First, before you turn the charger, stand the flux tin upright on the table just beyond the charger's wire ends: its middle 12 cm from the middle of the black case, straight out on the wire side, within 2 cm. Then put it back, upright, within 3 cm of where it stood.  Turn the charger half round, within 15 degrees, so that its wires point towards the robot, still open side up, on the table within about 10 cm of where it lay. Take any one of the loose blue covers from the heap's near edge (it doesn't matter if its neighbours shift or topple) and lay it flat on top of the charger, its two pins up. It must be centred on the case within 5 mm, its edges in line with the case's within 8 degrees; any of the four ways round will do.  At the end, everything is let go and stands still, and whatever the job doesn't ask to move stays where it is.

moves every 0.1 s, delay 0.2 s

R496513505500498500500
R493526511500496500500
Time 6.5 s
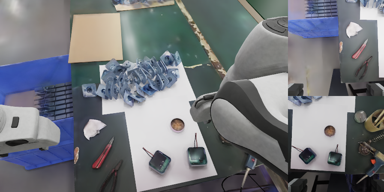C557 R553617305501600497597500524079e579527198 L427613281498600503598502518078e452529167

R490536515500495500500
R490533516501494500500
R491527513501495500500
R492528512500495500500
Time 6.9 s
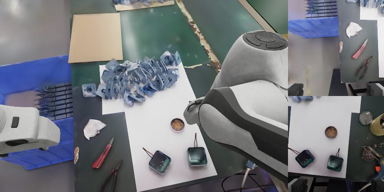C557 R550629310501600498595500531078e576524208 L427613281498600503598502518078e452529167

R492531514500495500500
R492530515501495500500
R491530514501495500500
R491530513500495500500
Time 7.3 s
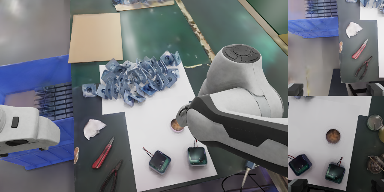C557 R546641316501600498593500538078e572522224 L427613281498600503598502518078e452529167

R491529513500495500500
R491529515500495500500
R491529515501495501500
R491530514501495501500
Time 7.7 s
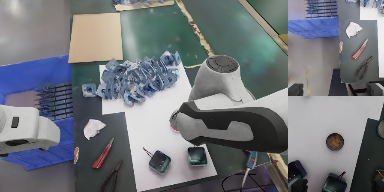C557 R543653321501600499589500545078e568523240 L427613281498600503598502518078e452529167

R491530513500495500500
R492526512500496500500
R493522511500496500500
R495519509501497500500
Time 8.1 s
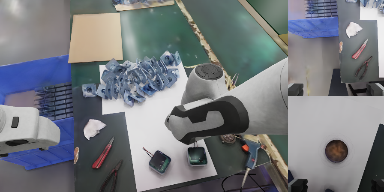C557 R539666326500600499586500551078e563527255 L427613281498600503598502518078e452529167

R497510505
R497508504500499500500
R497508503500498500500
R497511505
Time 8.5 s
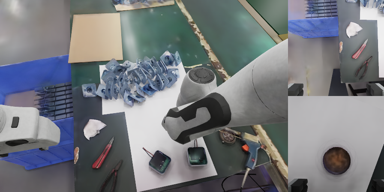C557 R538671328500600500585500553078e561531263 L427613281498600503598502518078e452529167

R497510505500498500500
R498507504
R498506503
R498507503
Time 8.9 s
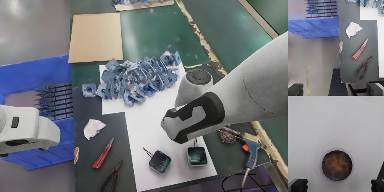C557 R537674330500600500583500555078e559533266 L427613281498600503598502518078e452529167

R498507503500498500500
R498505502
R499502501
hold
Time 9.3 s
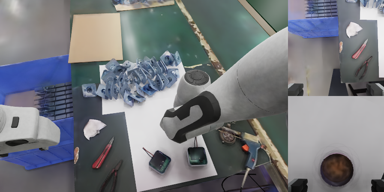C557 R536677331500600500582500557078e559534268 L427613281498600503598502518078e452529167

hold
R499510501
R498518501
R498522501
R499511501
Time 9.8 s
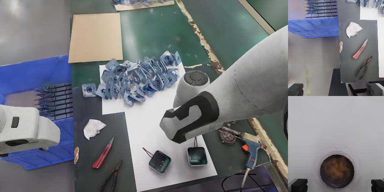C557 R536680331500600499582500557078e558535270 L427613281498600503598502518078e452529167

R499506501
R499507501
R499510500
R500510501
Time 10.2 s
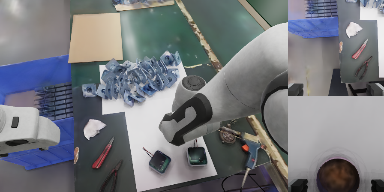C557 R536684331500600499582500557078e557539274 L427613281498600503598502518078e452529167

R500507501
R500507501
R499508501
R500506501
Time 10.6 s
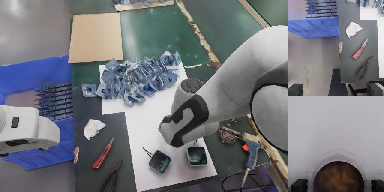C557 R535688331500600500582500557078e556541277 L427613281498600503598502518078e452529167

R500503501501500500495
R500500500500500500495
R500500499500500500490
R500500499500500500490
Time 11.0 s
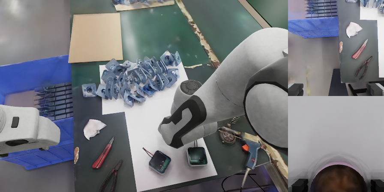C557 R535689331500600500582500557069e555542278 L427613281498600503598502518078e452529167

R500500500500500500495
R500500500500500500490
R500500500500500500495
R500500500500500500495
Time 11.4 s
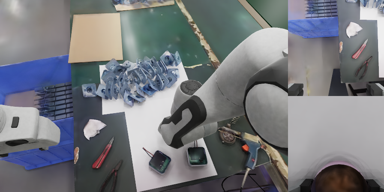C557 R535689331500600500582500557060e555542278 L427613281498600503598502518078e452529167

R500500500500500500495
R500500500500500500505
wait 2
R496486498500497500500
R492472496500494500500
R481475489500493500500
R473490484500493500500
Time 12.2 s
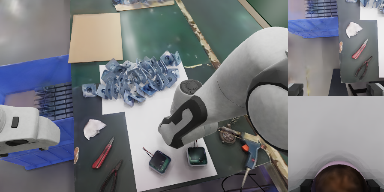C557 R534684330500600500580500560060e555540276 L427613281498600503598502518078e452529167

R467503482500493500500
R479501491500496500500
R481498492500496500500
R477499489500493499500
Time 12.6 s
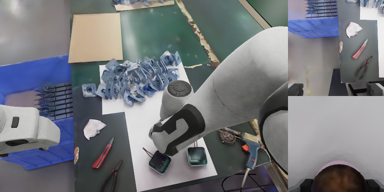C557 R522681324500600500574500568060e552537270 L427613281498600503598502518078e452529167

R466500483500492500500
R476500488500496500500
R481501492500496500500
R477502490500494500500
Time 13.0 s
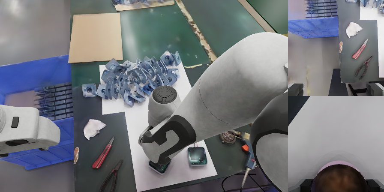C557 R511681318500600500567500574060e548537268 L427613281498600503598502518078e452529167

R465501484500493500500
R476501488499495500500
R480502491500496499500
R479503492500496500500
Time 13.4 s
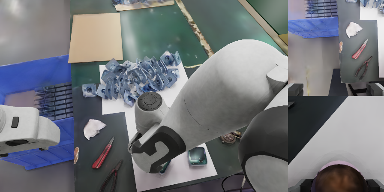C557 R500681313500600500560500580060e544538266 L427613281498600503598502518078e452529167

R473504487500496500500
R479503490500497500500
R490502497
R495507499
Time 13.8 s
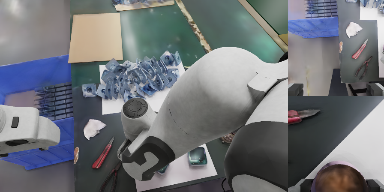C557 R491682308500600500555500583060e540539266 L427613281498600503598502518078e452529167

R497511499
R496512499
R496509501
R497507501
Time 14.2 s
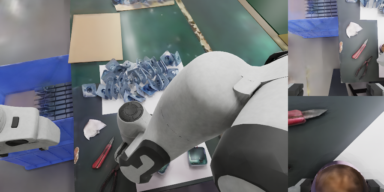C557 R490685308500600500555500583060e538541267 L427613281498600503598502518078e452529167

R498507500
R498508500
R498508500
R498505501
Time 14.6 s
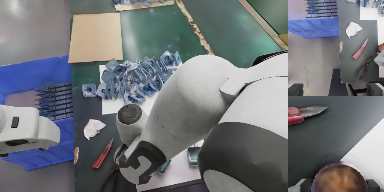C557 R489688307500600500555500583060e536543268 L427613281498600503598502518078e452529167

R499502501
hold
hold
R499501500500499500518
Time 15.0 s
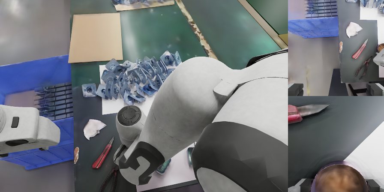C557 R489689308500600500555500583060e535544269 L427613281498600503598502518078e452529167

R499501500500499500518
R500501500500500500513
hold
hold
hold
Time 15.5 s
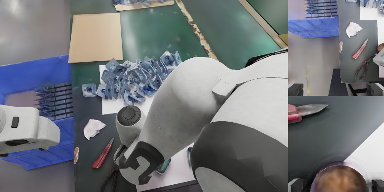C557 R489689308500600500555500584078e535544269 L427613281498600503598502518078e452529167

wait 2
R500490500
R500480500
R501472500
R501473499
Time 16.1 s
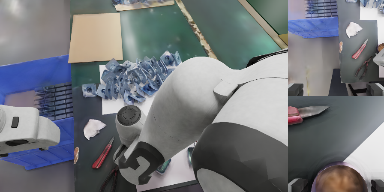C557 R488686308500600501555499584078e536542267 L427613281498600503598502518078e452529167

R501487499
R501497499
R501502499
hold
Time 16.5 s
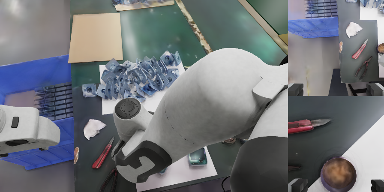C557 R489679308500600500555500584078e541537263 L427613281498600503598502518078e452529167

hold
hold
R500508500
R500514500
R500517501
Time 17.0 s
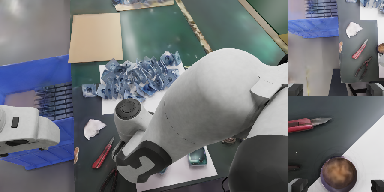C557 R489680307500600500555500584078e540538264 L427613281498600503598502518078e452529167

R499509502
R499505501
R499506500
R500509500
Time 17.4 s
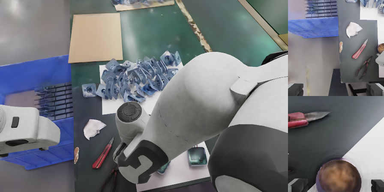C557 R489684308500600500555500584078e538541267 L427613281498600503598502518078e452529167

R500509501
R500508501
R500508500
R499506500
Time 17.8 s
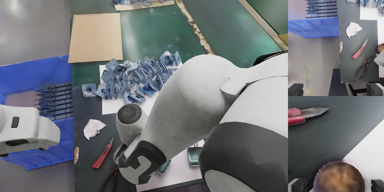C557 R489688307500600500555500584078e536543268 L427613281498600503598502518078e452529167

R499502501500500500495
R499500501500500500495
R500500501500500499490
R500500500500500499490
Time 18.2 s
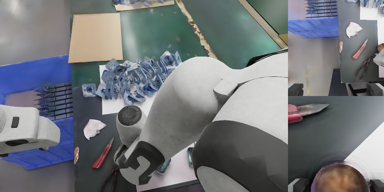C557 R489689308500600500555500584069e535544269 L427613281498600503598502518078e452529167

R500500500500500500495
R500500500500500500490
R501500500500500500495
R500500500500500500495
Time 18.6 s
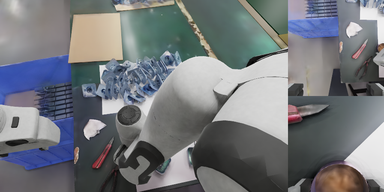C557 R489689308500600500555500584060e535544269 L427613281498600503598502518078e452529167

R500500500500500500495
R500500500500500500505
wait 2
R504486502
R508472504
R520475509
R529490512
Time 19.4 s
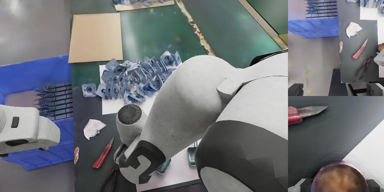C557 R490684309500600500555500584060e538542268 L427613281498600503598502518078e452529167

R533503515
R520500511
R518497510
R523498510
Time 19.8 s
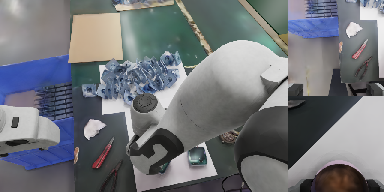C557 R502682315500600500555500583060e546538268 L427613281498600503598502518078e452529167

R534500516
R524500513
R519500510
R522499510
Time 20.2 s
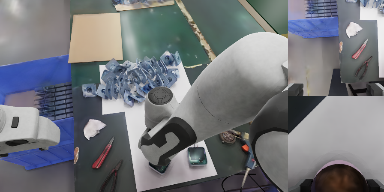C557 R513681320500600500555500583060e550537269 L427613281498600503598502518078e452529167

R533499516
R524499512
R519501510
R520502510
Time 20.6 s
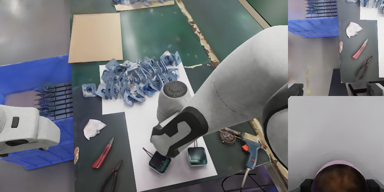C557 R524681325500600500555500583060e555537271 L427613281498600503598502518078e452529167

R527503513
R521503511
R508502506
R503507503
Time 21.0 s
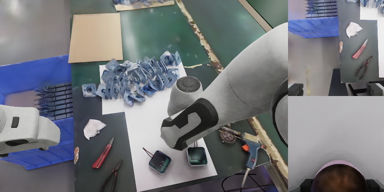C557 R533682329500600500555500583060e558537273 L427613281498600503598502518078e452529167

R503511502
R502512502
R501508503
R501506502
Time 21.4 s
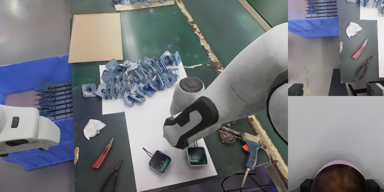C557 R534686330500600500555500584060e559539276 L427613281498600503598502518078e452529167

R502507502
R502508502
R501508502
R500504501
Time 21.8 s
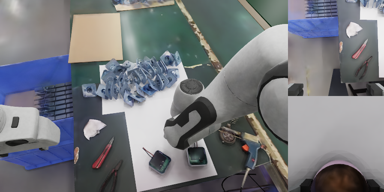C557 R535688331500600500555500583060e558541278 L427613281498600503598502518078e452529167

hold
hold
hold
R500500501500500500518
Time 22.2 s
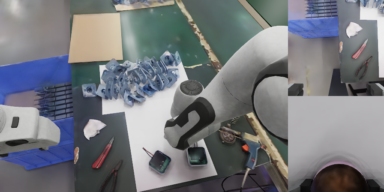C557 R535689331500600500555500584060e558542279 L427613281498600503598502518078e452529167

R500500501500500500518
R500500500500500500513
hold
hold
hold
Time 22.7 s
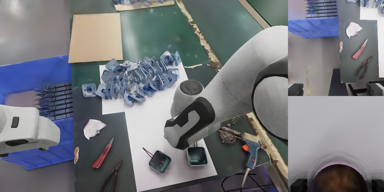C557 R535689331500600500555500584078e558542279 L427613281498600503598502518078e452529167

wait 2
R500486500
R500471500
R498453495
R496448489
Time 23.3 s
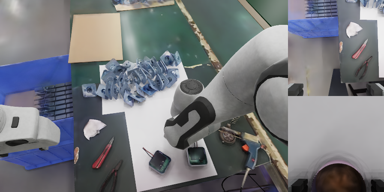C557 R535684331500600500555500584077e559539274 L427613281498600503598502518078e452529167

R490468477
R485489470
R483501467
R490499482
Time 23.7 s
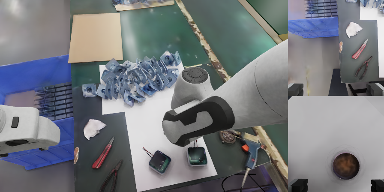C557 R531670323500600499555500584077e562529260 L427613281498600503598502518078e452529167

R491496482
R488500476
R482501466
R488499478
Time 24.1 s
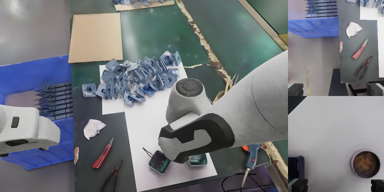C557 R526670314500600499555501584077e560528256 L427613281498600503598502518078e452529167

R491499481
R489501479
R485500473
R488499478
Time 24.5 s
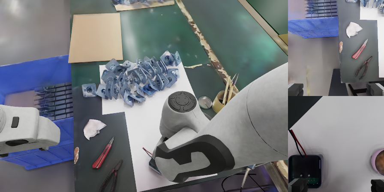C557 R521670304500600499555500584077e559527252 L427613281498600503598502518078e452529167

R496499491
R496500493
R495500491
R493500488
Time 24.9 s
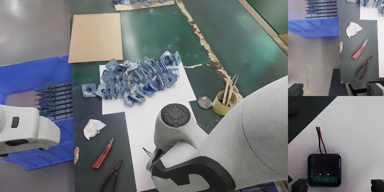C557 R517670297500600500555500584077e558526249 L427613281498600503598502518078e452529167

R495499491
R497499494
R497500494
R496500493
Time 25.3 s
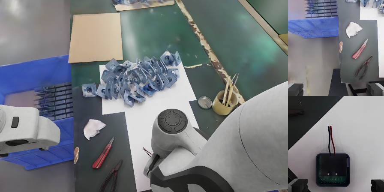C557 R515670294500600500555500584077e557526247 L427613281498600503598502518078e452529167

R496499493
R498499496
R499500498
hold
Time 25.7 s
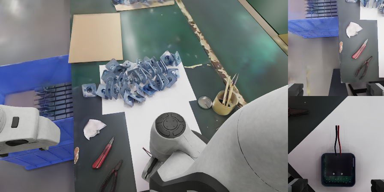C557 R514670291500600500555500584077e557526247 L427613281498600503598502518078e452529167

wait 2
R500510500
R500520500
R500527501
R500523503
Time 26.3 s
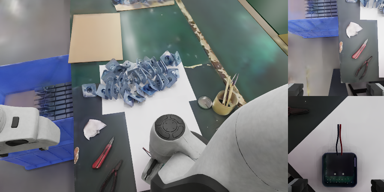C557 R514674290500600500555500584077e555527250 L427613281498600503598502518078e452529167

R499517502
R499513501
R499508501
R500507502
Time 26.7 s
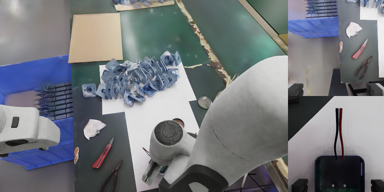C557 R514682291500600500555500584077e550532260 L427613281498600503598502518078e452529167

R500506502
R500508500
R499508500
R500507501
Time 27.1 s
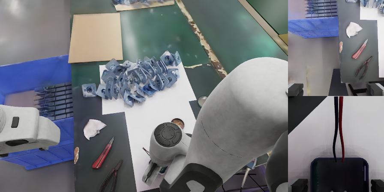C557 R514685291500600500555500584077e547534262 L427613281498600503598502518078e452529167

R500508501
R500506501
R499502501500500500495
R499499501500500500495
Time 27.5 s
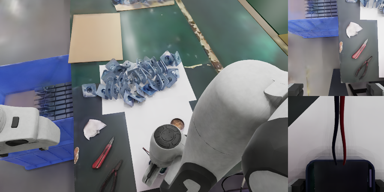C557 R514688291500600500555500584077e545536264 L427613281498600503598502518078e452529167

R500499501500500500490
R501500501500500500490
R500500501500500500495
R500500500500500500495
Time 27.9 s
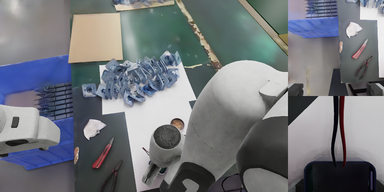C557 R514688291500600500555500584069e544536265 L427613281498600503598502518078e452529167

R500500500500500500495
R500500500500500500505
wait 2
R500493500500493500500
R500486500500486500500
R502488501500468499500
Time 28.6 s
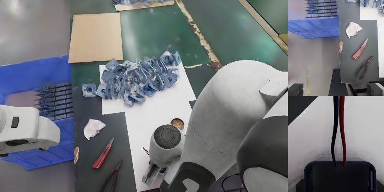C557 R514687291500600500551500586069e546536264 L427613281498600503598502518078e452529167

R502496500500451499500
R501503500500447500500
R500502502500447501500
R500500502500447500500
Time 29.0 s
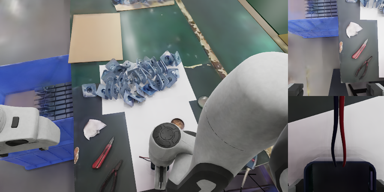C557 R514684291501600500488500599069e551534264 L427613281498600503598502518078e452529167

R500500501499447500500
R500501501499448500500
R501501500499447500500
R501501501500447500500
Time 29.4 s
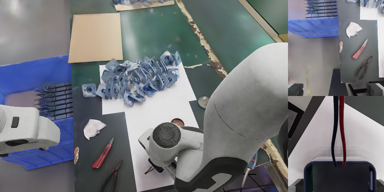C557 R514684291500600500419500559069e555535268 L427613281498600503598502518078e452529167

R499501501500447500500
R499501501499448500500
R500501500499448500500
R501500500499447500500
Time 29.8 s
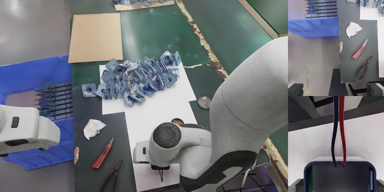C557 R514684291500600500402501480069e559536271 L427613281498600503598502518078e452529167

R500501500499447500500
R499504501499468500500
R500507501499489501500
R499509499500493501500
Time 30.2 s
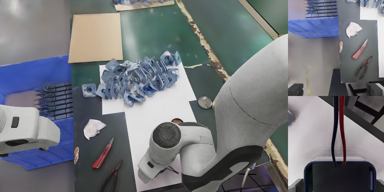C557 R514684292501600500437500423069e563537274 L427613281498600503598502518078e452529167

R499508499500493501500
R499507500500494500500
R499504500500497500500
R499502500
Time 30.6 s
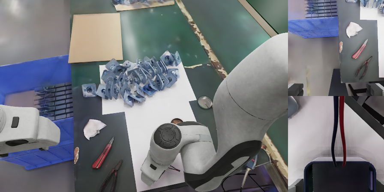C557 R514687291500600500445500417069e563539277 L427613281498600503598502518078e452529167

hold
hold
hold
hold
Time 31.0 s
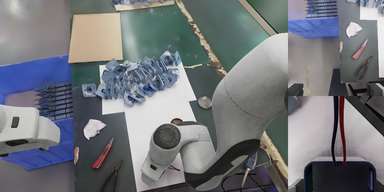C557 R514688292500600500445500416069e563540277 L427613281498600503598502518078e452529167

R500501500500500500514
R500501500500500500509
R500500500500500500507
hold
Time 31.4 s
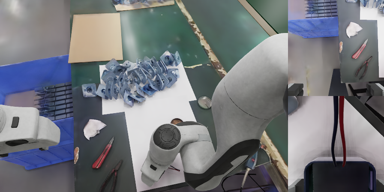C557 R514688292500600500445500416076e563539277 L427613281498600503598502518078e452529167

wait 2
R500485500
R500471500
R502466509500506499500
R502472517500513499500
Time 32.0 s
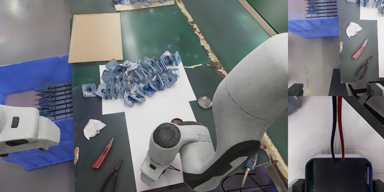C557 R513682292499600500445500416076e564537273 L427613281498600503598502518078e452529167

R499480524500516500500
R500483524500518500500
R500487523500518500500
R499488525501518499500
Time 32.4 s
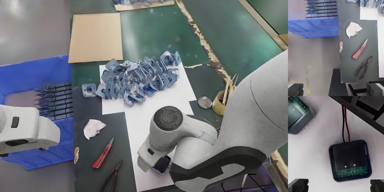C557 R514673301500600501427500432076e567530263 L427613281498600503598502518078e452529167

R500492527501518499495
R500495527501518499495
R499499528500518500490
R498501528500518500490
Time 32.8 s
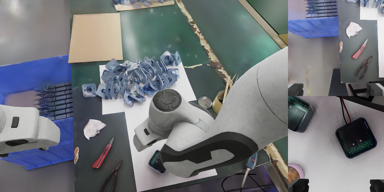C557 R514669312501600503411502455067e567530263 L427613281498600503598502518078e452529167

R498501529500518500495
R499500528501518499490
R499501528501519499495
R499501529500518499490
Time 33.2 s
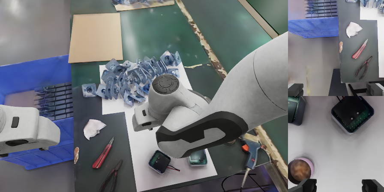C557 R513669324501600503402502482054e568533268 L427613281498600503598502518078e452529167

R499501529500518500490
R499501530501518500490
R498501528501518500496
R498501528500518499500
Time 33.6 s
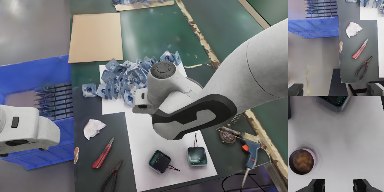C557 R513669337502600503401501511027e567537274 L427613281498600503598502518078e452529167

R499500529500518499500
R499500530501518499500
R498501529501519500500
R498501528500519500500
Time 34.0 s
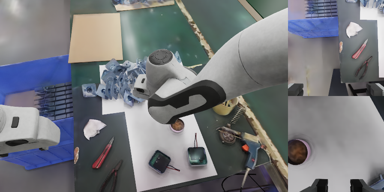C557 R513669349503600504408502538027e566541279 L427613281498600503598502518078e452529167

R499501529500518500500
R499500529500518499500
R499501529501518499500
R498501529501518499500
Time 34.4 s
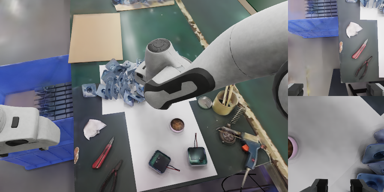C557 R513669361504600503422501563027e564545284 L427613281498600503598502518078e452529167

R499501529501518500500
R499501528500518500500
R499500518500510500500
R499500514500508499500
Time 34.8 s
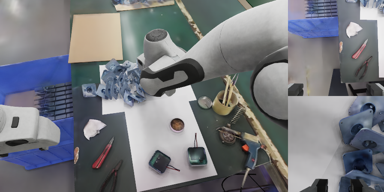C557 R513669373505600503443500582027e561550288 L427613281498600503598502518078e452529167

R499500513500510499500
R500500517500510499500
R499501514500508500500
R500500510500506500500
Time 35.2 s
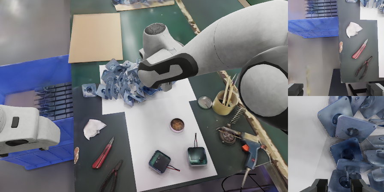C557 R513669379506600503454501589027e560554291 L427613281498600503598502518078e452529167

R500500507500505500500
R500500507500504500500
R499500507500504500500
R500500508500505500500
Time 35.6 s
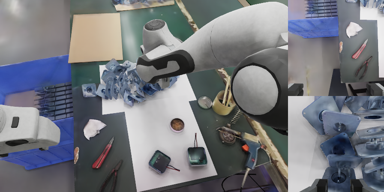C557 R513669382506600503461500592027e559556292 L427613281498600503598502518078e452529167

R500500507500504500500
R500501504
hold
hold
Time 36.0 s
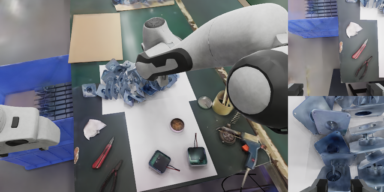C557 R513669385506600502466500594027e558558293 L427613281498600503598502518078e452529167

hold
R500509500
R500516500
R499519500500499500500
R500510501
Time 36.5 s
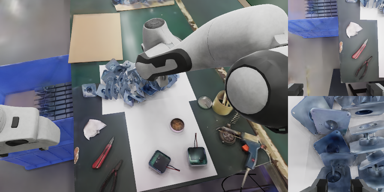C557 R513672384506600502466500594027e558559294 L427613281498600503598502518078e452529167

R500505501
R501506501
R501509501
R500509502
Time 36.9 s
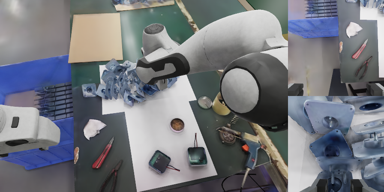C557 R513676384506600502466501594027e557562296 L427613281498600503598502518078e452529167

R500507501
R500507501
R501507501
R501504501
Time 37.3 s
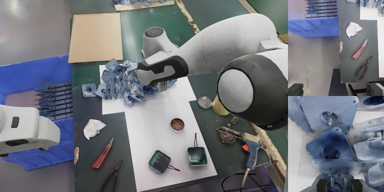C557 R513680384506600502465501594027e557563297 L427613281498600503598502518078e452529167

hold
hold
hold
R500499500
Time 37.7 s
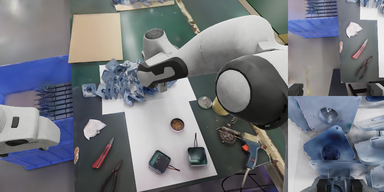C557 R513681385506600502465500594027e557564297 L427613281498600503598502518078e452529167

R500498500
R500498500500500500494
R500499500500500500494
R500500499500500499487
R500500499500500500488
R500500499500500500494
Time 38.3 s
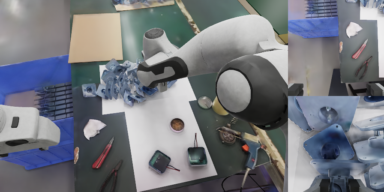C557 R513680385507600502465500594021e557564297 L427613281498600503598502518078e452529167

R500500500500500500494
R500500500500500500494
R500500500500500500504
hold
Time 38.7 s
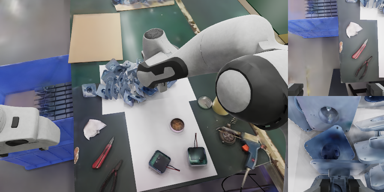C557 R513680385507600502465500594021e557563297 L427613281498600503598502518078e452529167

hold
R502493494
R504486487
R506474483
R508467484
R505473477499501499500
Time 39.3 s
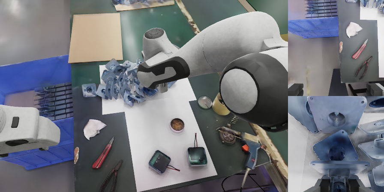C557 R514675381507600503465500594021e558558293 L427613281498600503598502518078e452529167

R502483469499502498500
R500489468500503497500
R501493469500506493500
R501497467499509489500
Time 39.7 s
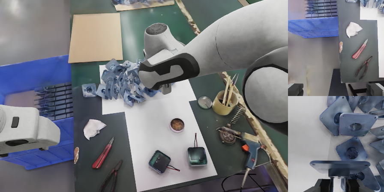C557 R515666370509600501468502595021e558548285 L427613281498600503598502518078e452529167

R499501474499507491500
R499500474500507492500
R503499471499510490500
R501499473499508490500
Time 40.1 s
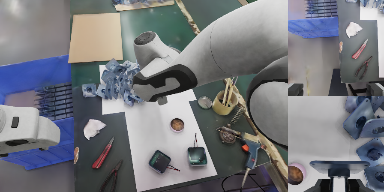C557 R515665358522598498480507598021e555543279 L427613281498600503598502518078e452529167

R497498474500507490500
R502499472500509489500
R501500474499507491500
R498498473499507492500
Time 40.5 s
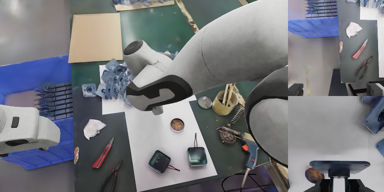C557 R516665345536593492495510599021e552541275 L427613281498600503598502518078e452529167

R501498471499510490500
R501500474499508491500
R497499473500507491500
R500499470499510490500
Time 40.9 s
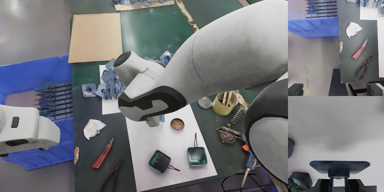C557 R515664333547587486508512599021e549539272 L427613281498600503598502518078e452529167

R500499474499508491500
R498499474499507492500
R500498470499510490500
R500499473499508491500
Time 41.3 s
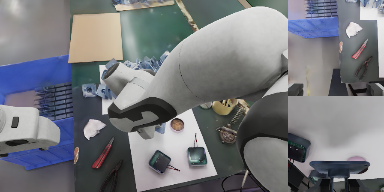C557 R515664321556580478522511597021e545539270 L427613281498600503598502518078e452529167

R497500474499507491500
R499501470499510490500
R499502474498508491500
R497504478499506493500
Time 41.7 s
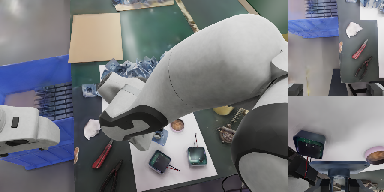C557 R515664308563571468537509592021e543540269 L427613281498600503598502518078e452529167

R499504480499507493500
R499505481499506493500
R498504484500504494500
R498502491500503497500
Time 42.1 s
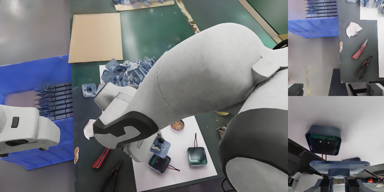C557 R515666299567563461546506589021e540541269 L427613281498600503598502518078e452529167

R499502493500503498500
R500503493500503497500
R500503492499502497500
R498503493499502497500
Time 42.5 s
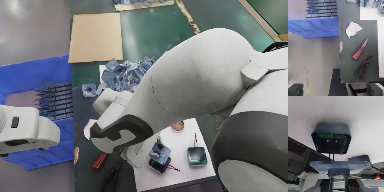C557 R514666295568560458550503586021e539542270 L427613281498600503598502518078e452529167

R498502494500502497500
R499502494500502497500
R499502494
R499501497
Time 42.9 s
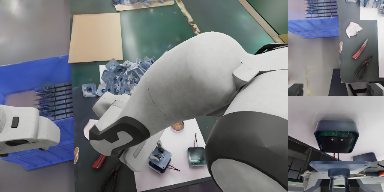C557 R514667292569557456553502585021e538543270 L427613281498600503598502518078e452529167

hold
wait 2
R499509501500500498500
R499515501
R499518501499500498500
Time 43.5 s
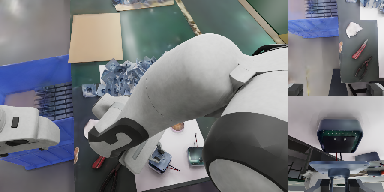C557 R514668291569557455554501584021e537545271 L427613281498600503598502518078e452529167

R500509502
R500505502
R500505501500500499500
R500508500
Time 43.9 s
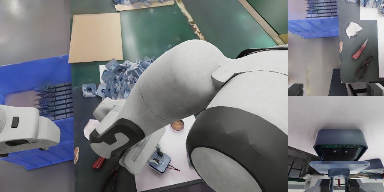C557 R514673292570555454554501584021e534548274 L427613281498600503598502518078e452529167

R500509502500500498500
R500508502
R500507501
R500505501
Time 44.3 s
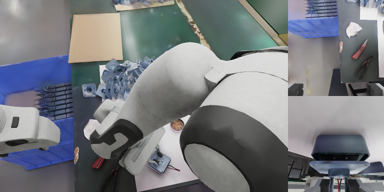C557 R514677291571554454554501584021e533550276 L427613281498600503598502518078e452529167

R500502502
hold
hold
hold
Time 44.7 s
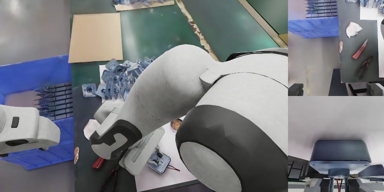C557 R513678292571554454554500584021e533551276 L427613281498600503598502518078e452529167

hold
R500501501500499499516
R500501500500499499516
R500500500500500499512
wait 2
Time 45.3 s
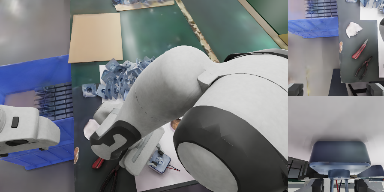C557 R513678292572553455554500584037e532552276 L427613281498600503598502518078e452529167

hold
R493489503500500500540
R487479507500500500540
R482464511500500500527
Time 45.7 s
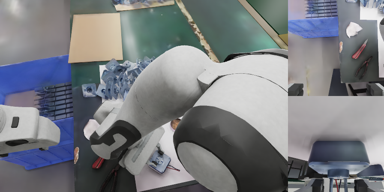C557 R513677292572553454554500584050e532551275 L427613281498600503598502518078e452529167

R482458511500500500506
R486463509
R490470506
R496487502
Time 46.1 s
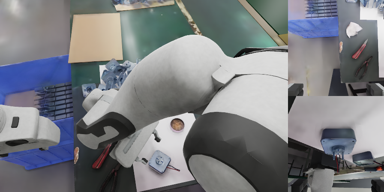C557 R506661297571554455554500584078e534547272 L427613281498600503598502518078e452529167

R499497501
R501502500
R501502500
hold
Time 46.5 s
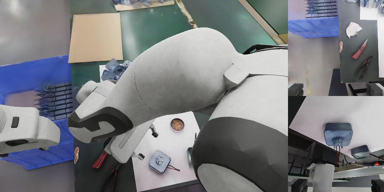C557 R505657297572553455554500584078e535545271 L427613281498600503598502518078e452529167

hold
hold
hold
hold
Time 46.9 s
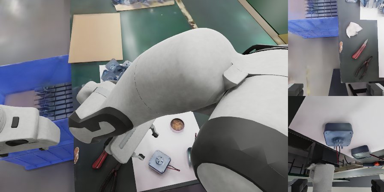C557 R505657297571553455554500584078e535546271 L427613281498600503598502518078e452529167

hold
hold
hold
hold
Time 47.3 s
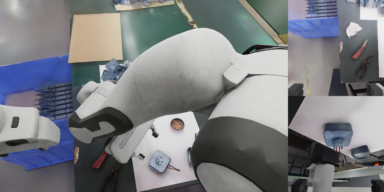C557 R505657297572553455554500584078e534546271 L427613281498600503598502518078e452529167

hold
hold
hold
hold
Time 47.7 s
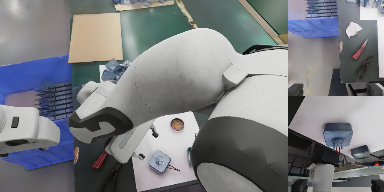C557 R505657297572553455554500584078e535546271 L427613281498600503598502518078e452529167

done
